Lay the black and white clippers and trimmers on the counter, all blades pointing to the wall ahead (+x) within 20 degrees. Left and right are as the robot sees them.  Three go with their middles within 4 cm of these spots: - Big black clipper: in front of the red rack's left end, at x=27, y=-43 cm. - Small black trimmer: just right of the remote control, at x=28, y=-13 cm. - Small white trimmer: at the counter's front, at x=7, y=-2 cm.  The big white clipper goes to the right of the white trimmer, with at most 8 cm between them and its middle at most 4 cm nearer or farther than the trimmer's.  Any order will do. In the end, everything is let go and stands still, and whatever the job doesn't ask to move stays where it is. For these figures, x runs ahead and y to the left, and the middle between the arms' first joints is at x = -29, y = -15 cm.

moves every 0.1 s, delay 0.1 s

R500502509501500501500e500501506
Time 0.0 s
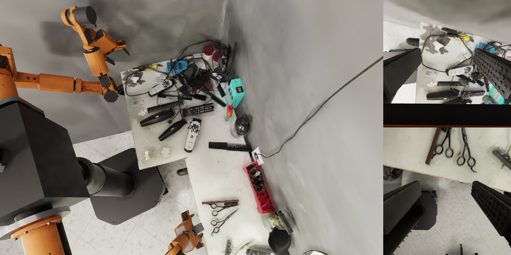C574 R505763222522597513543502410072e473751182 L420745403525596513586472543074e416728353

R500505533503501503500e500502520
R496511568506502505500e498503541
R489515598507501505500e494502558
R478516619507501505500e489499571
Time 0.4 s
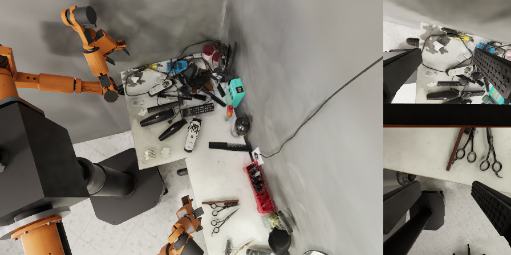C574 R503769249516597519541511409072e470752197 L420745403525596513586472543074e416728353

R465515632506501504500e484494579
R452513636504500501500e479487581
R442510630503499498500e473482579
R438506617503499494500e469479571
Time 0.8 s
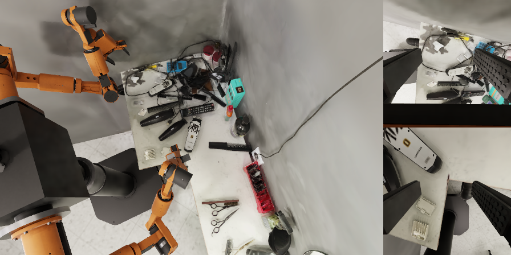C574 R484776305514596525539518410072e462748227 L420745403525596513586472543074e416728353

R439502600503499491500e469477561
R446499580504498490500e472478548
R460497557504499492500e477483534
R478497531502500495500e487489520
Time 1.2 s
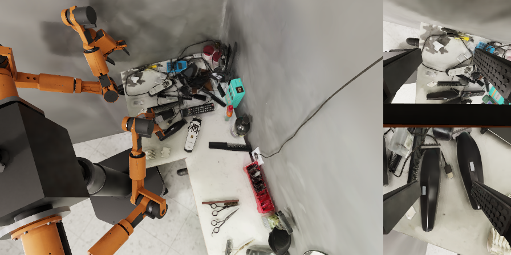C574 R461777340525592531543518411072e451741248 L420745403525596513586472543074e416728353

R493498511e496495507
R501499501
R503499499
R504499499
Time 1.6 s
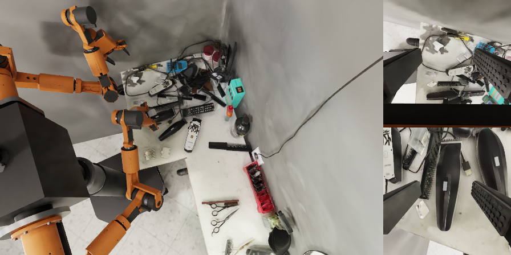C574 R458776343527591531543518412072e448739252 L420745403525596513586472543074e416728353

R504499499
R502499499
hold
hold
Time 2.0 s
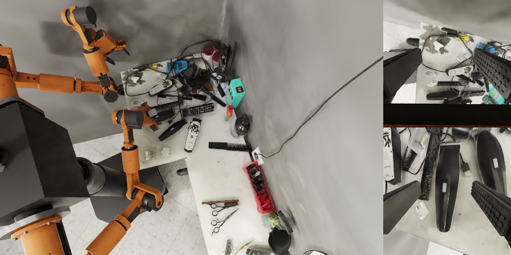C574 R459776343527591531543518411072e448739252 L420745403525596513586472543074e416728353

hold
R500506501
R500512503
R500514504
R500510503500499500500
R500510503e505500497
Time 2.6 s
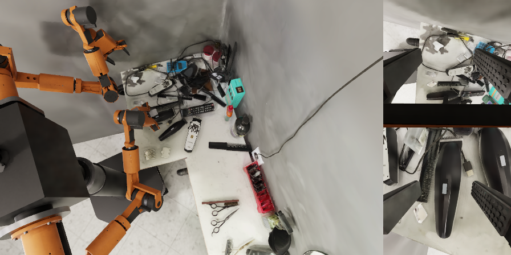C574 R459780345527591532543518411072e448740251 L420745403525596513586472543074e416728353

R500512503e505500498
R500508502
R500506501
R500506500
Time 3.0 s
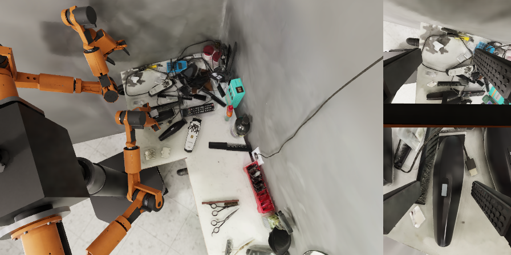C574 R459784346527591532543518412072e449740250 L420745403525596513586472543074e416728353

R500504499500500500460
R500501500500500500460
R500500500500500500460
R500500500500500500460
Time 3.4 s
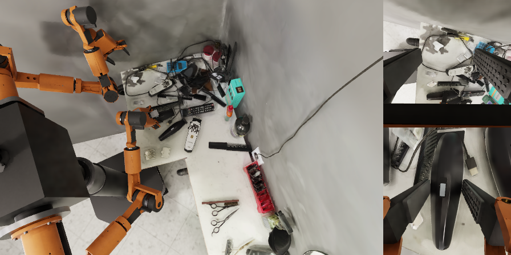C574 R459785346527591532543518412048e449741250 L420745403525596513586472543074e416728353

R500500500500500500460
R500500500500500500460
R495498498
R490496495
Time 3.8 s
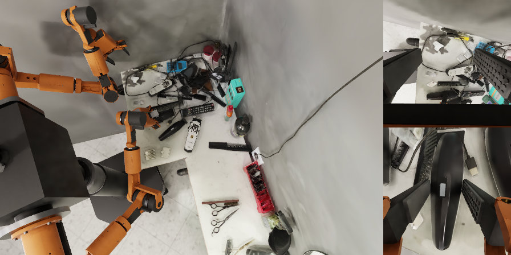C574 R459785345527591531543518411048e449741250 L420745403525596513586472543074e416728353

R492497496e504499500
R491493494e506498499
R489488489
R493478486
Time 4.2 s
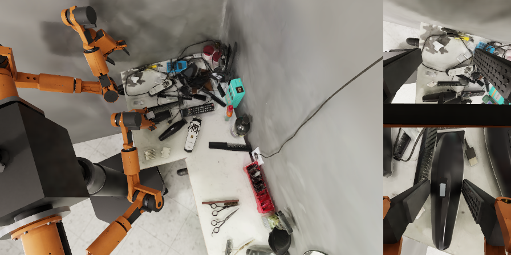C574 R454782342527591531543517412048e450740250 L420745403525596513586472543074e416728353

R498469485
R503466489
R505467493
R504467494
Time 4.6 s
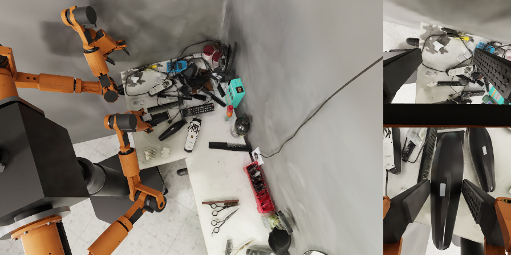C574 R455769336527591530543517411048e452737251 L420745403525596513586472543074e416728353

R504467494
R503480497
R501494500
hold
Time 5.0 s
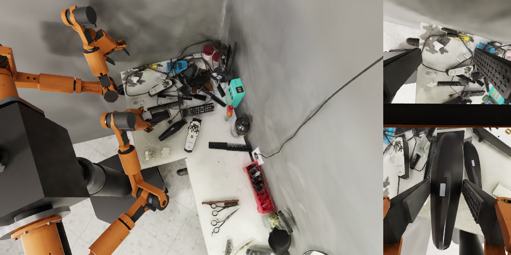C574 R456761335527591531543517411048e455733254 L420745403525596513586472543074e416728353

hold
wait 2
R506502498e503501497
R522507490499499502490e513505487
R544514479498499503490e525509474
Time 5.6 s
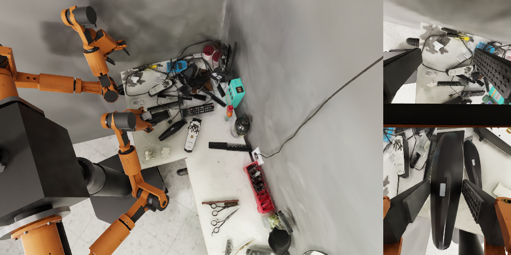C574 R459762333525592531544517412048e458735249 L420745403525596513586472543074e416728353

R564519467498499503490e535513460
R578521455498499504490e540514448
R587520443499499504490e541513437
R589516433e539511429
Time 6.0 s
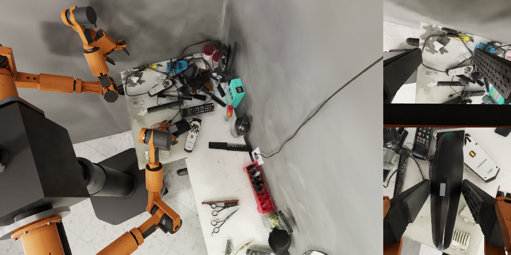C574 R489770315520594529546517413048e471739230 L420745403525596513586472543074e416728353

R588510426502500500490e534508424
R582504422502500498490e527505423
R572499423502500497490e520501429
R558495432502500496490e513498439
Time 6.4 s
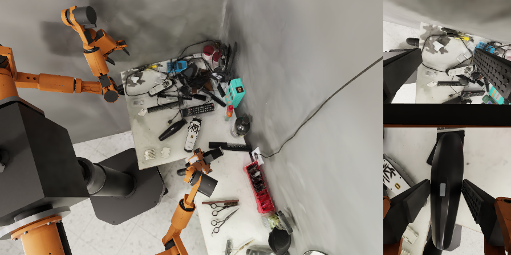C574 R523773284521593532549518415048e483742202 L420745403525596513586472543074e416728353

R542494446501501496490e508497453
R524496467e504497472
R510498487e501499489
R502499497
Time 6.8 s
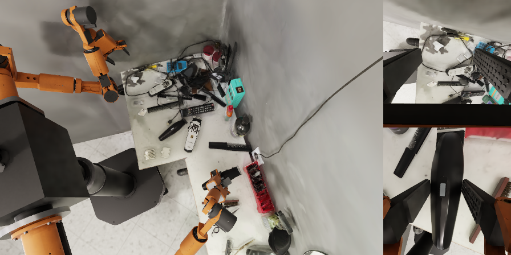C574 R535771268524592532548517414048e486741187 L420745403525596513586472543074e416728353

hold
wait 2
R500506500
R500512500
R500514500
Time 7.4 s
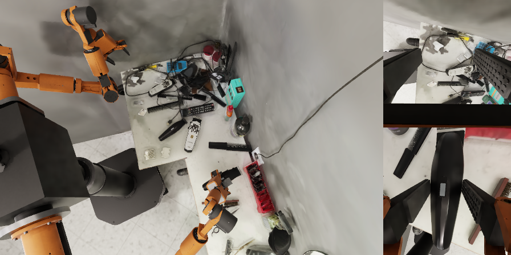C574 R534773269524591533549518414048e485742186 L420745403525596513586472543074e416728353

R500515500
R500511500
R500511500
R500513500
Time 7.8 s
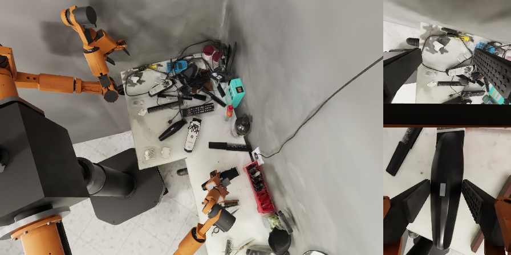C574 R534779269524591533549518415048e483744185 L420745403525596513586472543074e416728353

R500515500
R500515500
R500511500
R500508499
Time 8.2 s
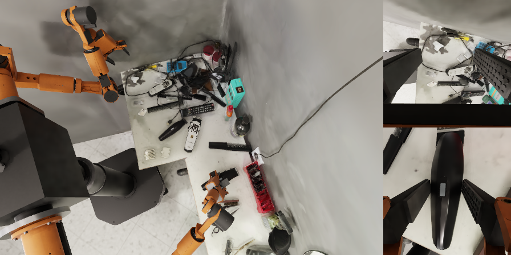C574 R534784269524591533549518415048e481746184 L420745403525596513586472543074e416728353

R500507500
R500504500500500500514
R500501500500500500514
R500501500500500500513
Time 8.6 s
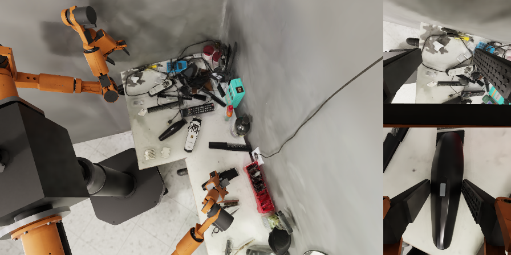C574 R534785269525591533549518415054e480747184 L420745403525596513586472543074e416728353

R500501500500500500507
hold
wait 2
R502477496
R504455492
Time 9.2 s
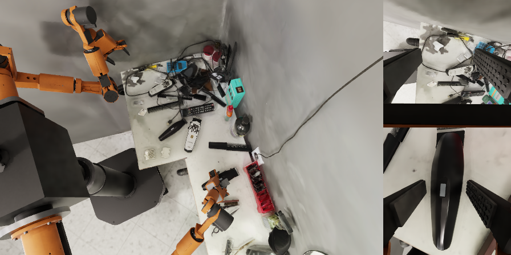C574 R534783268524592532549517415060e481746184 L420745403525596513586472543074e416728353

R491455489500500499513
R475467486500500500513
R482484490500500500510
R496496497e497503501
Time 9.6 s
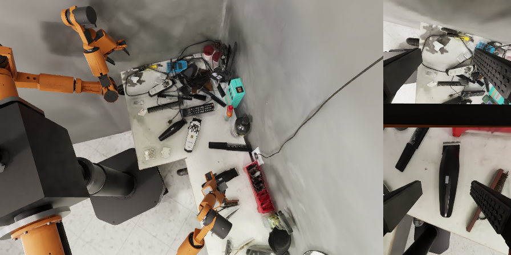C574 R529768264525591533549518415071e485742184 L420745403525596513586472543074e416728353

Re497503503
hold
hold
hold
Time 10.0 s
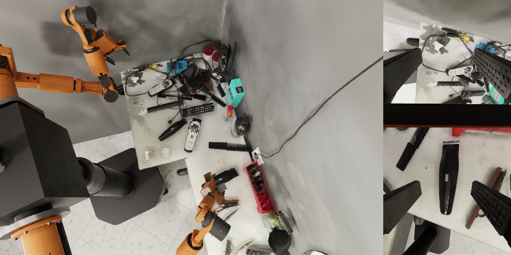C574 R529768264525591533549517415071e484743184 L420745403525596513586472543074e414730351

L509506498503506501500e494508493
L530519490508520504500e481525476
L547531475510530505500e471535464
L541528470507525503500e474528469
L518514483502511501500e487512485
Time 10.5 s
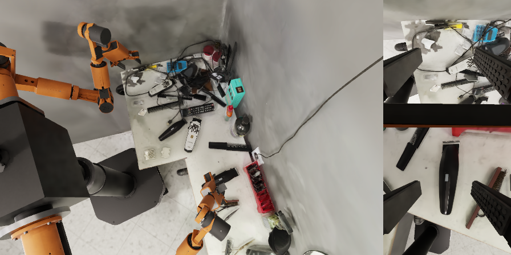C574 R529768264525591533549517415071e484743184 L435754395526595516596473508074e409737344

L503503496
hold
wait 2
L503502502502503501500e499502500
L513506505506512502500e495506500
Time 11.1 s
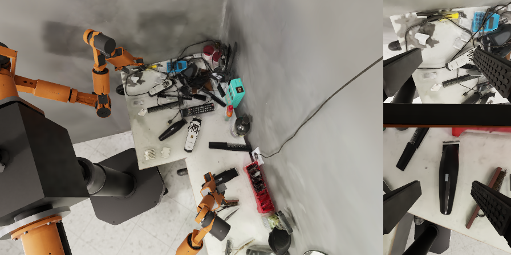C574 R529768264525591533549517415071e484743184 L437755394526595516596473505074e405740341

L525512507510524504500e491510500
L534520505513533506500e486514500
L540527500514538506500e483516499
L543533494513540506500e481517499
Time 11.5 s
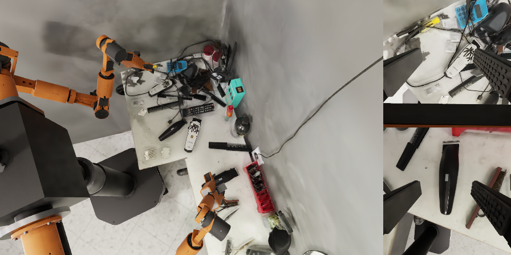C574 R529768264525591533549517415071e484743184 L451763396528594521589483457074e401745341

L541536487512539506500e482516499
L534536483510534505500e483514499
L525531483507526504500e486511499
L514520489503516503500e492506500
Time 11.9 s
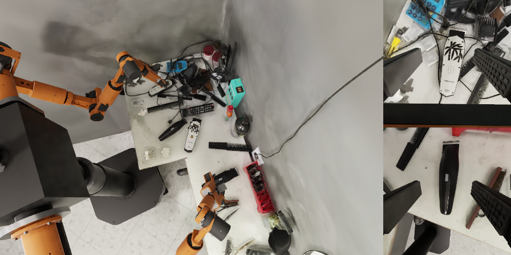C574 R529768264525591533549517415071e484743184 L466777390532593520557498418074e394750340

L505508496501506501500e498502500
hold
hold
hold
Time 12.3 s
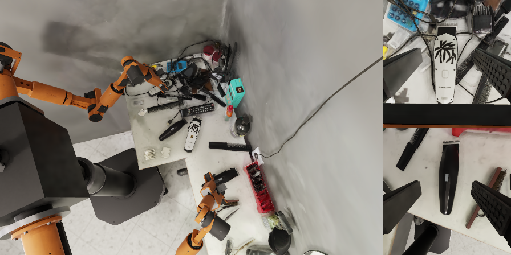C574 R529768264525591533549517415071e484743184 L467779389532593519552500415074e392752340

hold
L499504502
L498509504500501500500
L499513503
L499515501e496500488
L499509500500500500460e499498488
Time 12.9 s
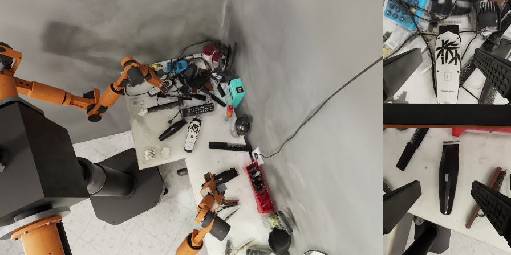C574 R529768264525591533549517415071e484743184 L467783391532593519552500414074e391752340

L500502498500500500460
L500500499500500500460
L500500500500500500460
L500500500500500500460
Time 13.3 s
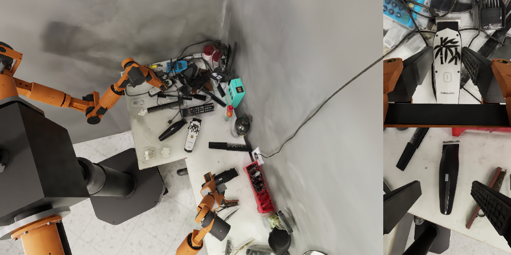C574 R529768264525591533549517415071e484743184 L467784390532593519552500414043e391752337

L500500500500500500460
L500500500500500500460
L500497499500495500490
L501494499500490500490
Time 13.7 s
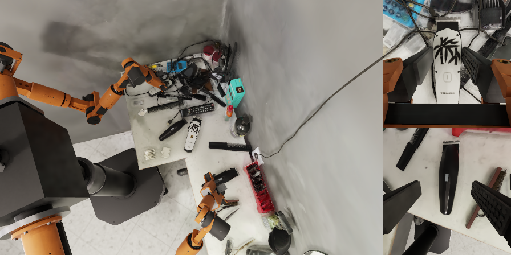C574 R529768264525591533549517415071e484743184 L466784390531593520554500416043e392751337

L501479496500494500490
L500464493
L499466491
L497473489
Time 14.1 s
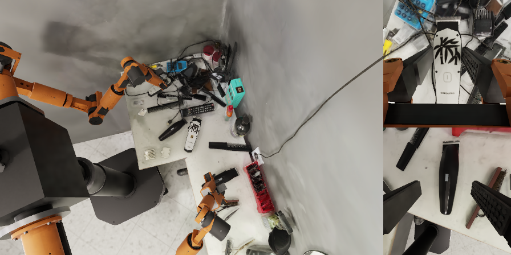C574 R529768264525591533549517415071e484743184 L466773388530593522559500419041e396748335

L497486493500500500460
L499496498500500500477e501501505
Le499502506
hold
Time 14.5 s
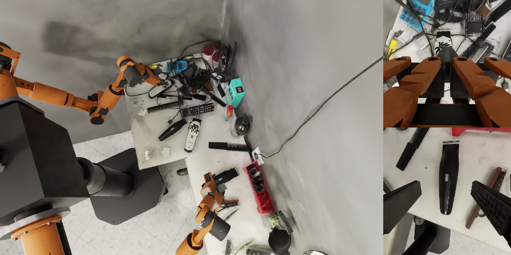C574 R529768264525591533549517415071e484743184 L465769386530593522558500419000e397747335

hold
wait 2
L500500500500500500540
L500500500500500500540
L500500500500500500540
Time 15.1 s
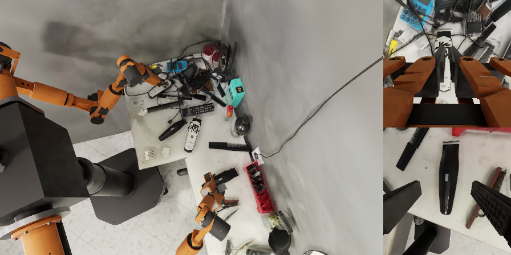C574 R529768264525591533549517415071e484743184 L465769386530593522558500419026e397747336

L500500500500500500540
L500500500500500500532
L500500500500500500521
L500500500500500500508
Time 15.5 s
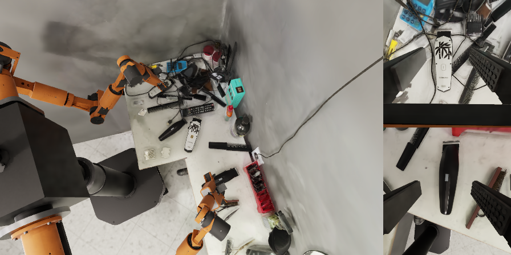C574 R529768264525591533549517415071e484743184 L465769386530593522558500419070e397747336

hold
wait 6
L500506502
L500512503
L500514504
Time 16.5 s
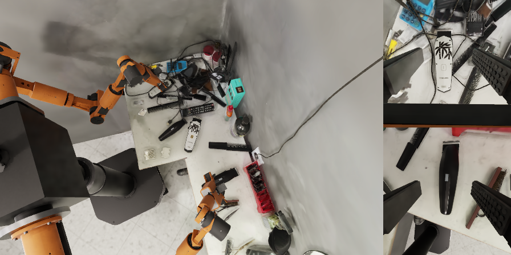C574 R529768264525591533549517415071e484743184 L465771386530593522558500419071e396748336

L501514504
L500509503
L500509502500499500500
L501512503
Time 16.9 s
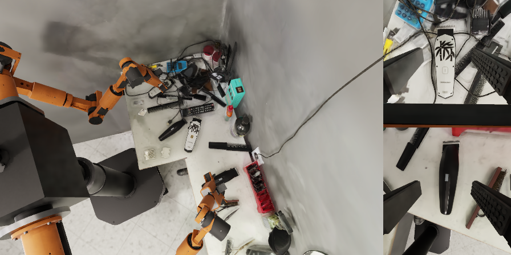C574 R529768264525591533549517415071e484743184 L466776387530593522559500419071e394750336

L500514504
L500514504
L500510503
L502509502
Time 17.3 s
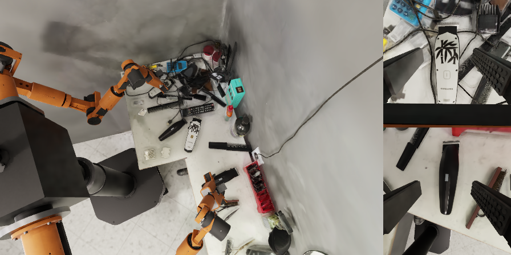C574 R529768264525591533549517415071e484743184 L466781389530593522559500419071e392751336

L503512502
L502510502
L501504501500499500460
L500500500500499500460
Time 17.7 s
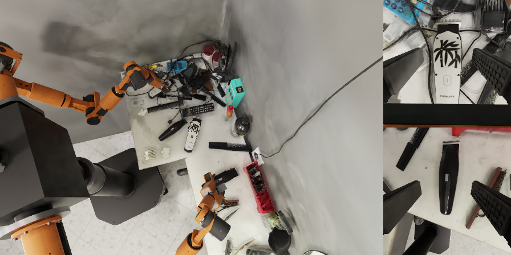C574 R529768264525591533549517415071e484743184 L467784389530593522560500420063e391752337

L500500500500500500460
L500500500500500500460
L500500500500500500460
L500500501500500500460
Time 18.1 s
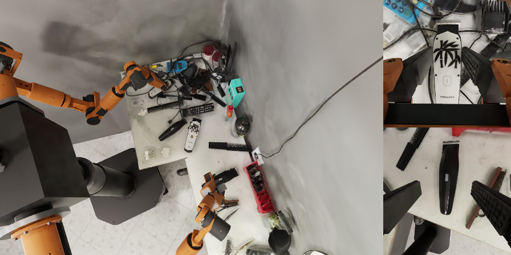C574 R529768264525591533549517415071e484743184 L467784390530593523560500420043e391752337

L500490500
L500480500
L501471501
L501466500
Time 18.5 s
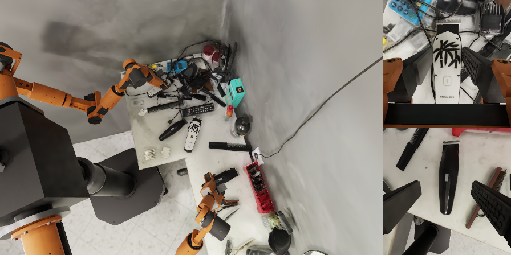C574 R529768264525591533549517415071e484743184 L466778390530593522560500420043e394750337

L501478500
L501493501
hold
hold
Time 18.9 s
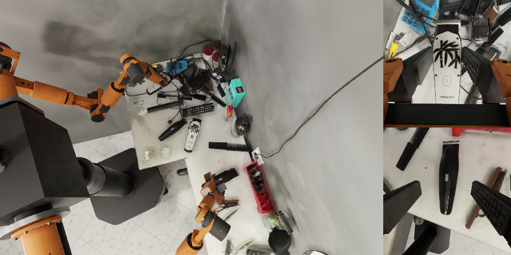C574 R529768264525591533549517415071e484743184 L467772390530593522560500420043e396748338

L498499494e498502498
L493498478501502500490e491506493
L485496458501505500490e483511488
L478496441501507500490e476514483
L471497431500508500490e472515481
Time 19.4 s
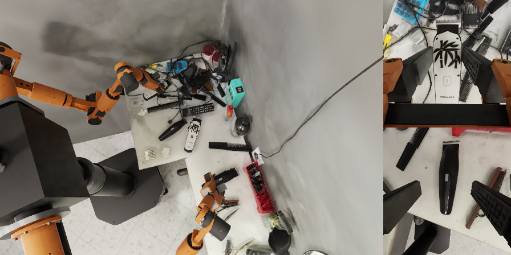C574 R529768264525591533549517415071e484743184 L461770374532592522555501417043e390752334

L467497428499509500490e471514480
L466498434499509500490e473512482
L470499447499508500490e478509486
L480499468499505501490e486505491
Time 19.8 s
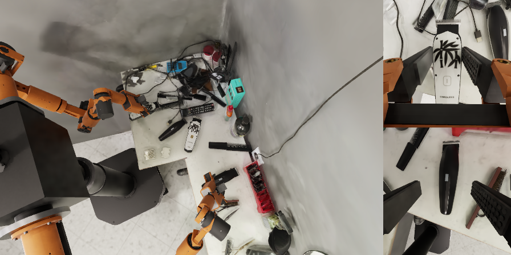C574 R529768264525591533549517415071e484743184 L446770347534593517544500410043e381756327

L492500488e496501496
L499500497
hold
hold
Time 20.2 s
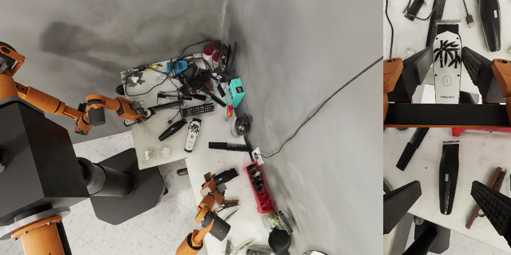C574 R529768264525591533549517415071e484743184 L445770343533593515542500409043e377758326

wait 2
L500506501
L500512501
L499514500
L499514500e483503488
L499512500e485501486
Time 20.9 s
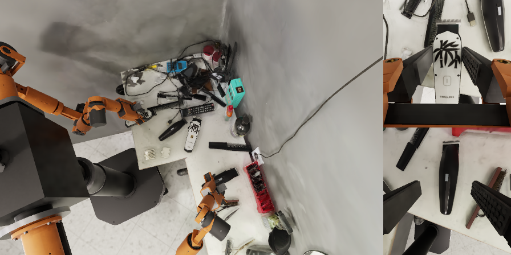C574 R529768264525591533549517415071e484743184 L445775344534593516543500410043e373759325

L499512499
L500514499
L500514500
L499514500
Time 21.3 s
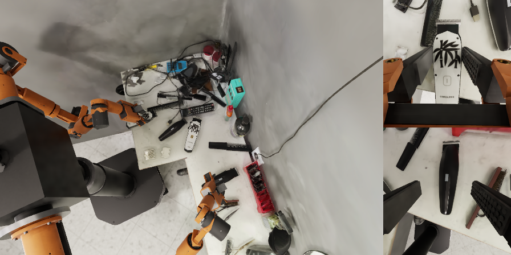C574 R529768264525591533549517415071e484743184 L445780344533593516543500410043e368760322

L499512500e488501492
L500509500e490500491
L500507499
L500504500500500500514
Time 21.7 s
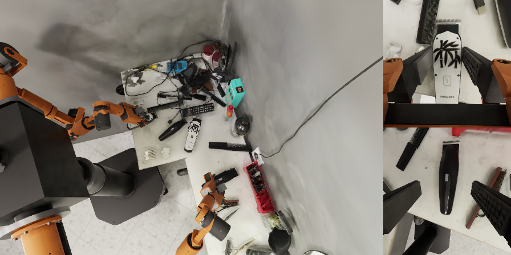C574 R529768264525591533549517415071e484743184 L445784343533593516543500410043e365761321

L500501500500500500514
L500500500500500500513
L500500500500500500506
hold
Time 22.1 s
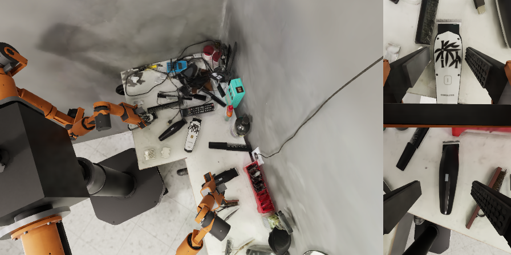C574 R529768264525591533549517415071e484743184 L445784343533593516543500410055e366760320

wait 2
L500478500
L500455500
L501458514500500499517
L499470528500500499517
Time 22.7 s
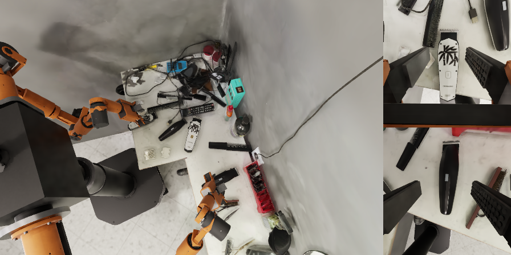C574 R529768264525591533549517415071e484743184 L445772345534593515542500409059e375757322

L498476533500500500513
L498475533
L498475534
L498475534
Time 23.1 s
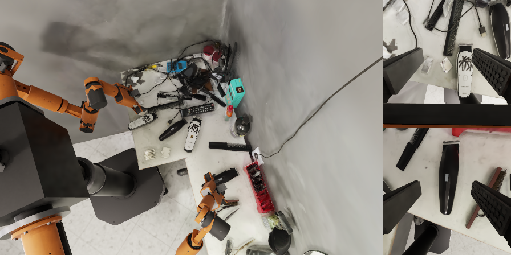C574 R529768264525591533549517415071e484743184 L443762360533593515542500409071e388752330

L498475534e529484518
L498475534e528481516
L499486518
L500496505
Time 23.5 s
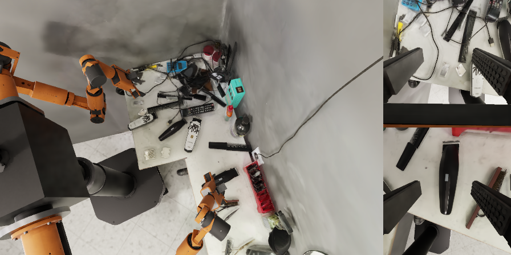C574 R529768264525591533549517415071e484743184 L443753372534593516543500410071e398747337

hold
hold
R498502509500497500500e501500506
R490506533499489500500e501499521
R479511562498479499500e502497540
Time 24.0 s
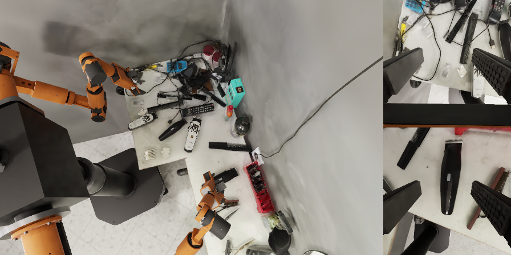C574 R527770269523591534555517418071e484742190 L443753372534593516543500410071e399747338

R468514584497471497500e501494555
R460514592497468495500e498491562
R456513589496468493500e495488563
R457511577496470493500e493486557
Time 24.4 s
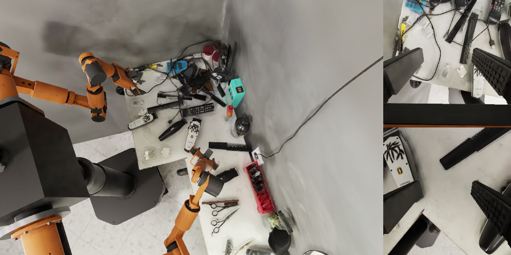C574 R512776305512592537587508451071e483739210 L443753372534593516543500410071e399747338

R464508560496476493500e492487546
R478504535498486495500e494491528
R491501514499495498500e498496511
R499500502
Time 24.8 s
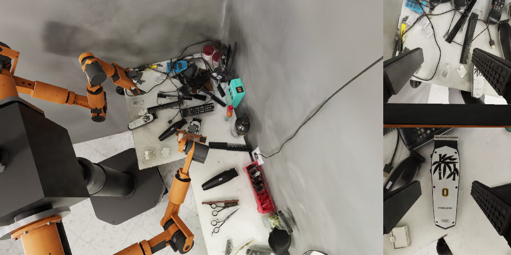C574 R502778322510593536596500472071e481736224 L443753372534593516543500410071e399747338

hold
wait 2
R499506501
R498512502
R497514502500499500500
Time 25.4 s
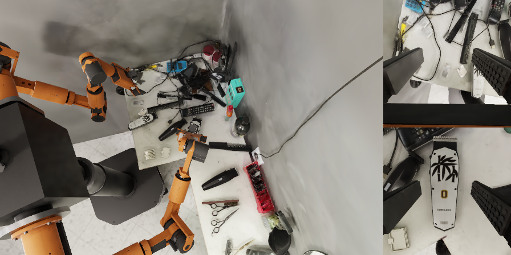C574 R502780323511593536596500472071e480736225 L443753372534593516543500410071e399747338

R498510501e488511502
R499510500e486511503
R498513501
R500510500
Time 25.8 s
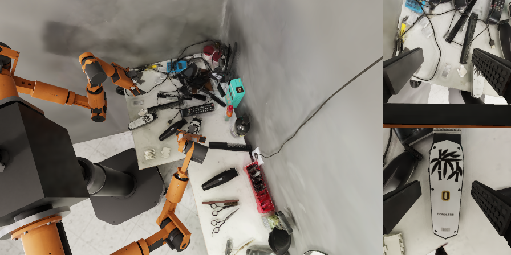C574 R502785323510593536596500472071e477739225 L443753372534593516543500410071e399747338

R500504500500500500460
R500501500500500500460
R500500500500500500460
R500500500500500500460
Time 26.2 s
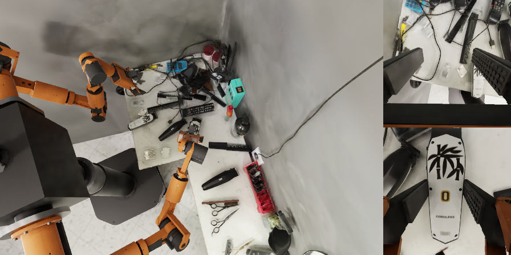C574 R502786323510593536596500472049e476740225 L443753372534593516543500410071e399747338

R500500500500500500460
R500500500500500500460
R500480500
R500460500
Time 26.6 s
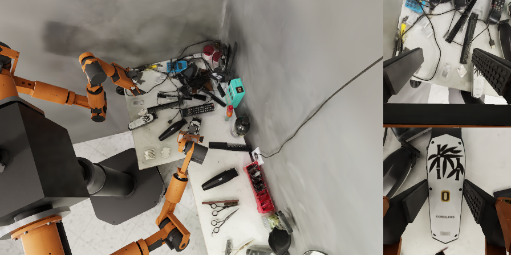C574 R501785322510593534596500472049e477739226 L443753372534593516543500410071e399747338

R495457501e500489516
R489461501e494493517
R484464501
R485464501
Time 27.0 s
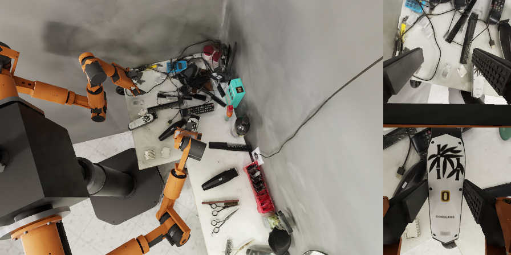C574 R497768322510593535596500472049e477735231 L443753372534593516543500410071e399747338

R492478501
R498493501
hold
hold
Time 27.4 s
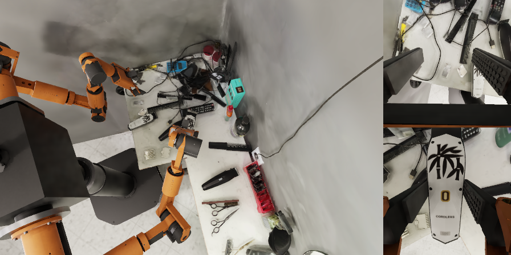C574 R495762322510593535596500473049e478733234 L443753372534593516543500410071e399747338

hold
R498501500e499501500
R491505501499503501490e495503503
R481509501497507501490e491504507
R472512501496509501490e486506510
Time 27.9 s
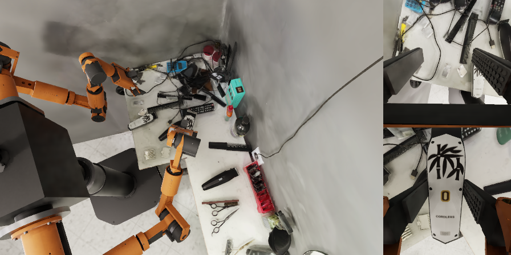C574 R492764323511594533594500467049e475734235 L443753372534593516543500410071e399747338

R465514501496511501490e482508512
R460514500497513500490e478509514
R456513500497514499490e476509515
R455511500498516499490e474507516
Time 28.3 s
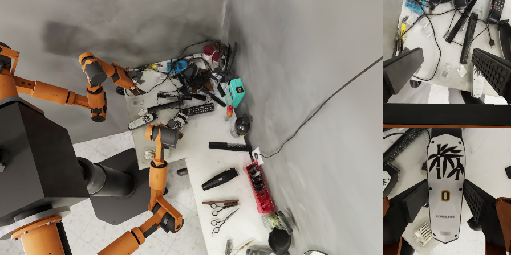C574 R475770322517595525586499448049e467737241 L443753372534593516543500410071e399747338

R454508500499516499490e473507516
R455505499500516498490e473506515
R457503498502516497490e473506514
R461501498503514498490e475505511
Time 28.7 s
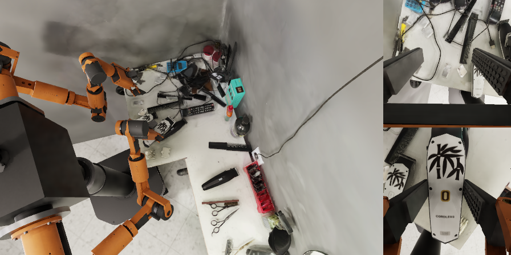C574 R457772322525595521569497428049e457739247 L443753372534593516543500410071e399747338

R465499498503512498490e478503510
R471498499503510498490e481502509
R479497499503507499490e486502506
R488498499502504500490e492501503
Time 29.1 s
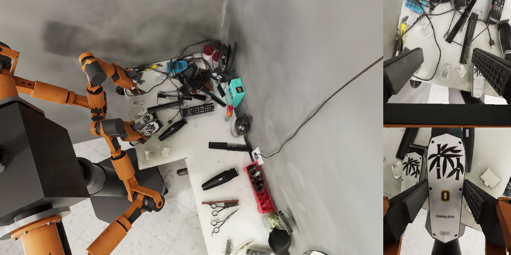C574 R445771322530593520557500418049e449740250 L443753372534593516543500410071e399747338

R496500500e497500501
R499500500
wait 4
R500506500
R500512500
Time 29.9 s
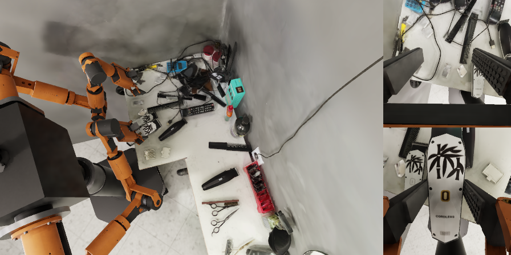C574 R444772322530593521556500417049e448741250 L443753372534593516543500410071e399747338

R499514501
R500515500
R500512500
R500511500
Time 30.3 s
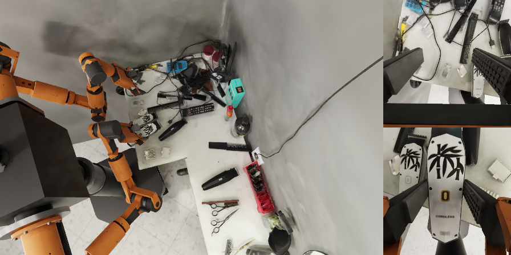C574 R444778322530593520556500417049e447744248 L443753372534593516543500410071e399747338

R500513501
R500514500
R500514500
R500511500
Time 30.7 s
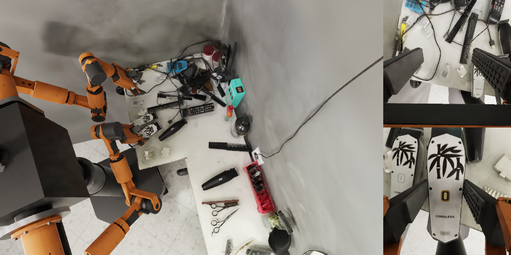C574 R443783322530593521556500417049e446746246 L443753372534593516543500410071e399747338

R500508500
R500507500
R500505500500500500515
R500502500500500500515
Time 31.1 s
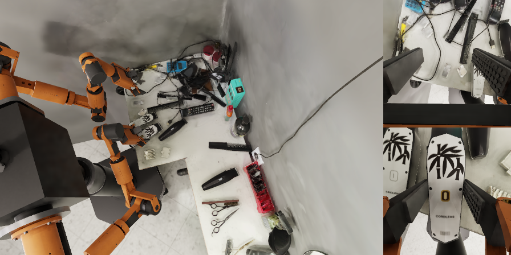C574 R443786322530593521556500417049e446747245 L443753372534593516543500410071e399747338

R500500500500500500515
R500500500500500500507
hold
hold
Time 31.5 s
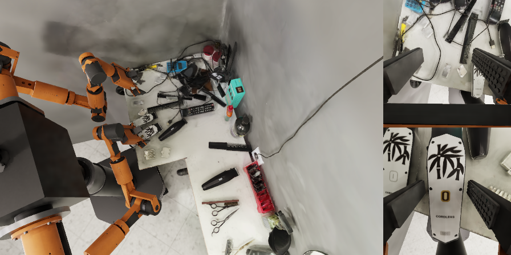C574 R443786322530593521556500417062e446746246 L443753372534593516543500410071e399747338

hold
R500477500
R500455500
R506460503500500499511
R511473504500500499511
R508487502500500500508
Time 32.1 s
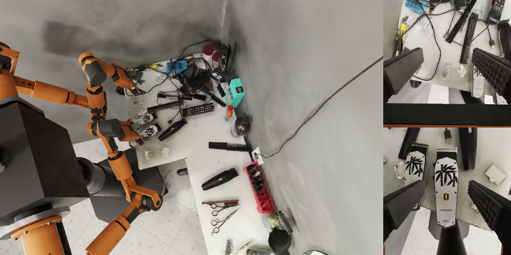C574 R446771323531593521555500417070e448741251 L443753372534593516543500410071e399747338

R502497500e506496501
hold
hold
hold
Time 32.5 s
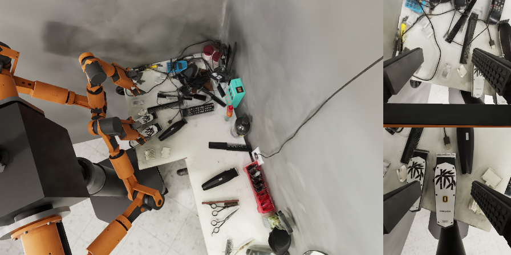C574 R446770323531593521556500417071e451739251 L443753372534593516543500410071e399747338

hold
R518506507500498500500e510499496
R558518519499495500500e531496486
R592525524500494500500e545492478
R581518516501496500500e537493480
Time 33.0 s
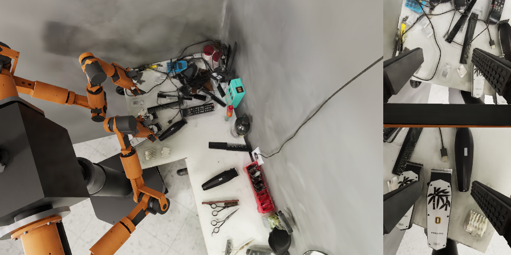C574 R467777329529593522562499421071e458738248 L443753372534593516543500410071e399747338

R538507505e517496490
R508500501
hold
hold
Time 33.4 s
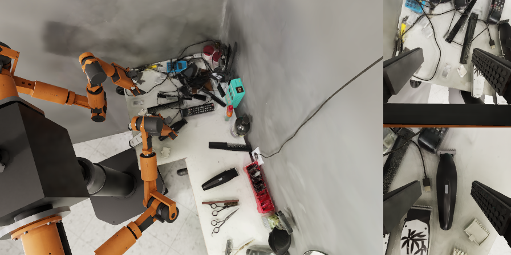C574 R478778330529593523562500422071e465736244 L443753372534593516543500410071e399747338

hold
R500506501
R500512502
R501514501
R501512501
R501512501
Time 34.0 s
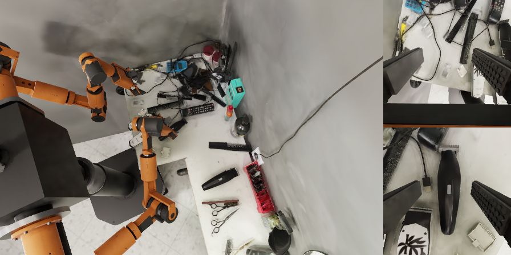C574 R477783331529593524563500422071e464738243 L443753372534593516543500410071e399747338

R501514501e492509496
R501509500e492508498
R500503500500499500460
R500500500500499500460
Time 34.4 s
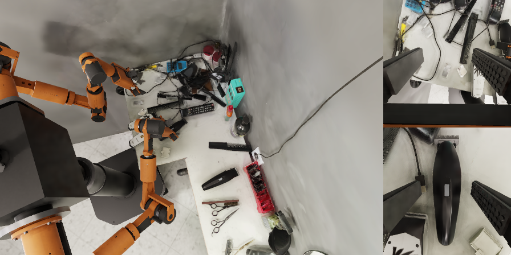C574 R478787331529593523563500422062e462740242 L443753372534593516543500410071e399747338

R500500500500500500460
R500500500500500500460
R500500500500500500460
R500499500500500500460
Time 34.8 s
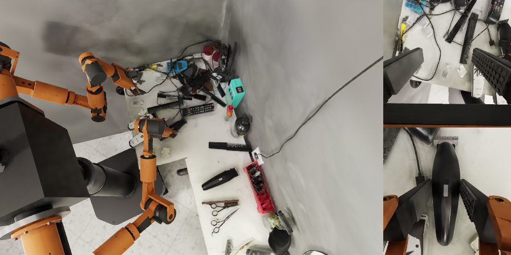C574 R478787331529593523563500422041e462740242 L443753372534593516543500410071e399747338

R500499500500500500460
R500488500
R500476500
R500465501
R500459501
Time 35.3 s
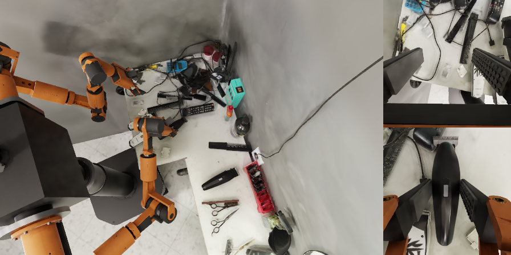C574 R478779331529593523563500422041e463737244 L443753372534593516543500410071e399747338

R501474501
R501492501e497499503
Re496503501
hold
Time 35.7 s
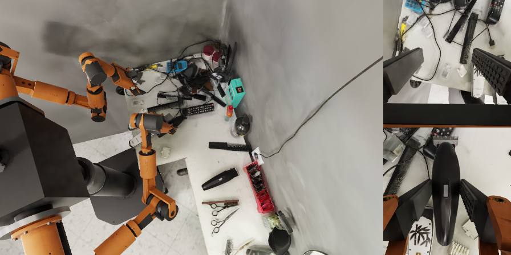C574 R478772331529593523563500422041e464734247 L443753372534593516543500410071e399747338

hold
hold
R505502502500501500490e500499501
R521505508500505500490e502495503
R540510514501510500490e504489507
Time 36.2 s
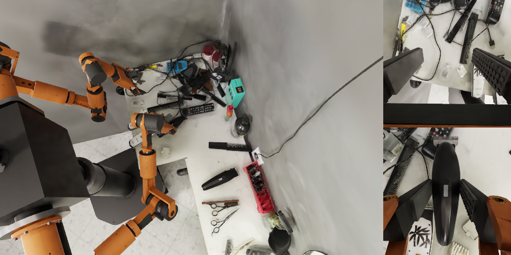C574 R482773332529593522560500420041e464733248 L443753372534593516543500410071e399747338

R551513515501513500490e505486508
R552515510500513500490e505485509
R544514506500510500490e504487508
R529509503500506499490e502491505
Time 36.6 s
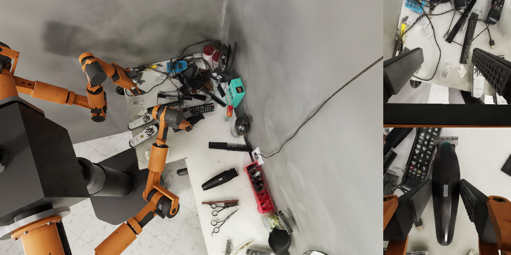C574 R503780337533593517545500411041e466728250 L443753372534593516543500410071e399747338

R511503501e501496503
hold
hold
hold
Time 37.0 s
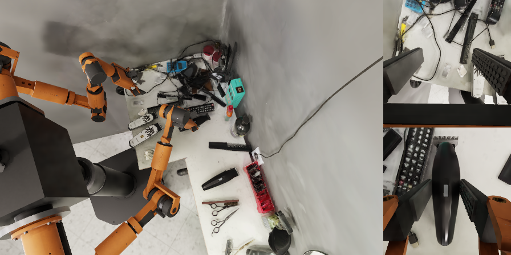C574 R505781337534593516543500410041e466727251 L443753372534593516543500410071e399747338

hold
R500506500
R500512500
R500514500
R500509500
R500507500
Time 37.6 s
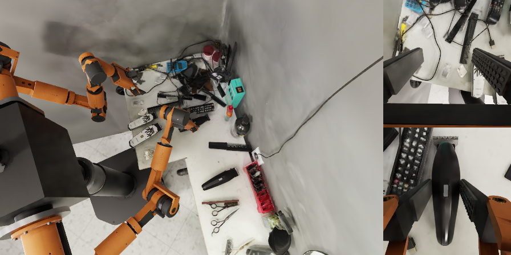C574 R505785337534593516544500410041e465729250 L443753372534593516543500410071e399747338

R500506500
R500504500500500500515e494503502
R500501500500500501515e494502502
R500500500500500501514
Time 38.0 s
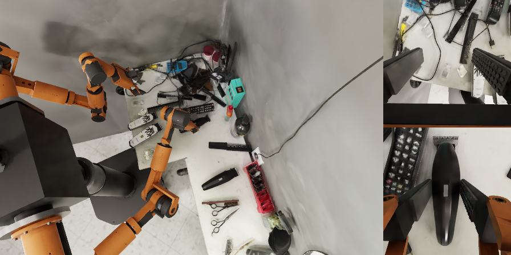C574 R505787337533593516543500410048e464730250 L443753372534593516543500410071e399747338

R500500500500500500506
hold
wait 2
R500478500
R500455500
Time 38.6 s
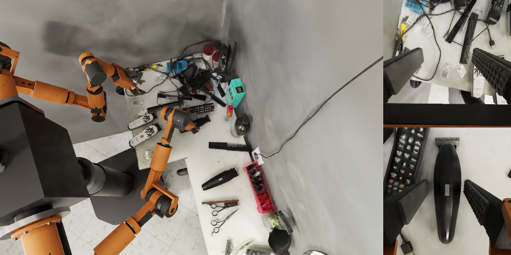C574 R506784337533593516543500410053e465729250 L443753372534593516543500410071e399747338

R504455483500500500520
R507465464500500500520
R509470456500501500514
R508471457
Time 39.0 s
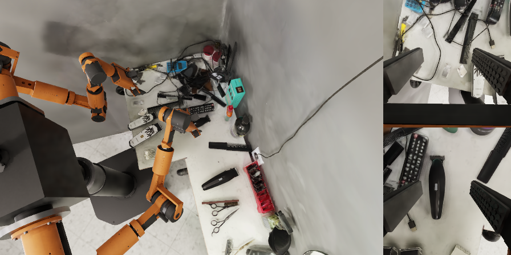C574 R507766326534593516543500410071e471727246 L443753372534593516543500410071e399747338

R509470457e511506482
R509470457e509505484
R505484475
R502496493
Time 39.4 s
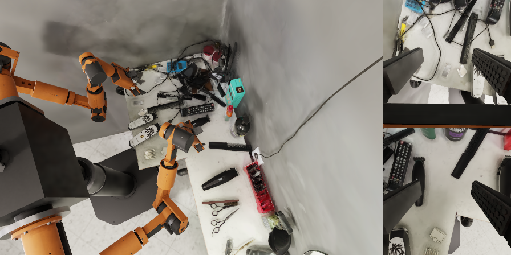C574 R511755310534593516543500410071e475729240 L443753372534593516543500410071e399747338

hold
hold
hold
hold
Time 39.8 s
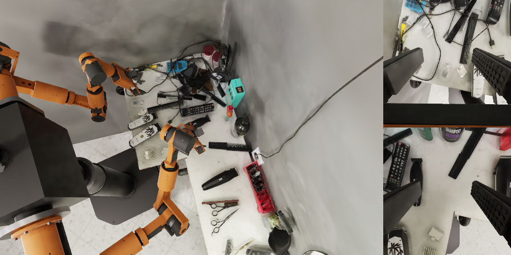C574 R511755310534593516543500410071e476729240 L443753372534593516543500410071e399747338

hold
hold
hold
hold
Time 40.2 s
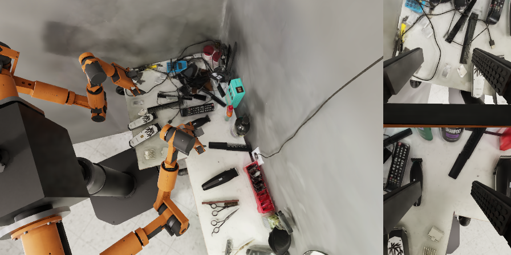C574 R511755310534593516543500410071e476729240 L443753372534593516543500410071e399747338

hold
hold
hold
hold
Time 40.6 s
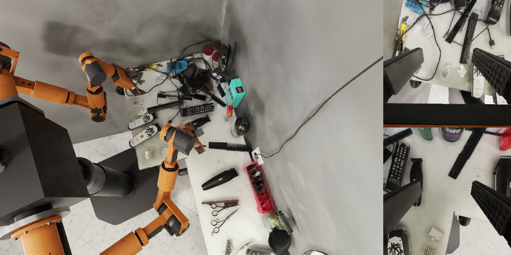C574 R511755310534593516543500410071e476729240 L443753372534593516543500410071e399747338

done
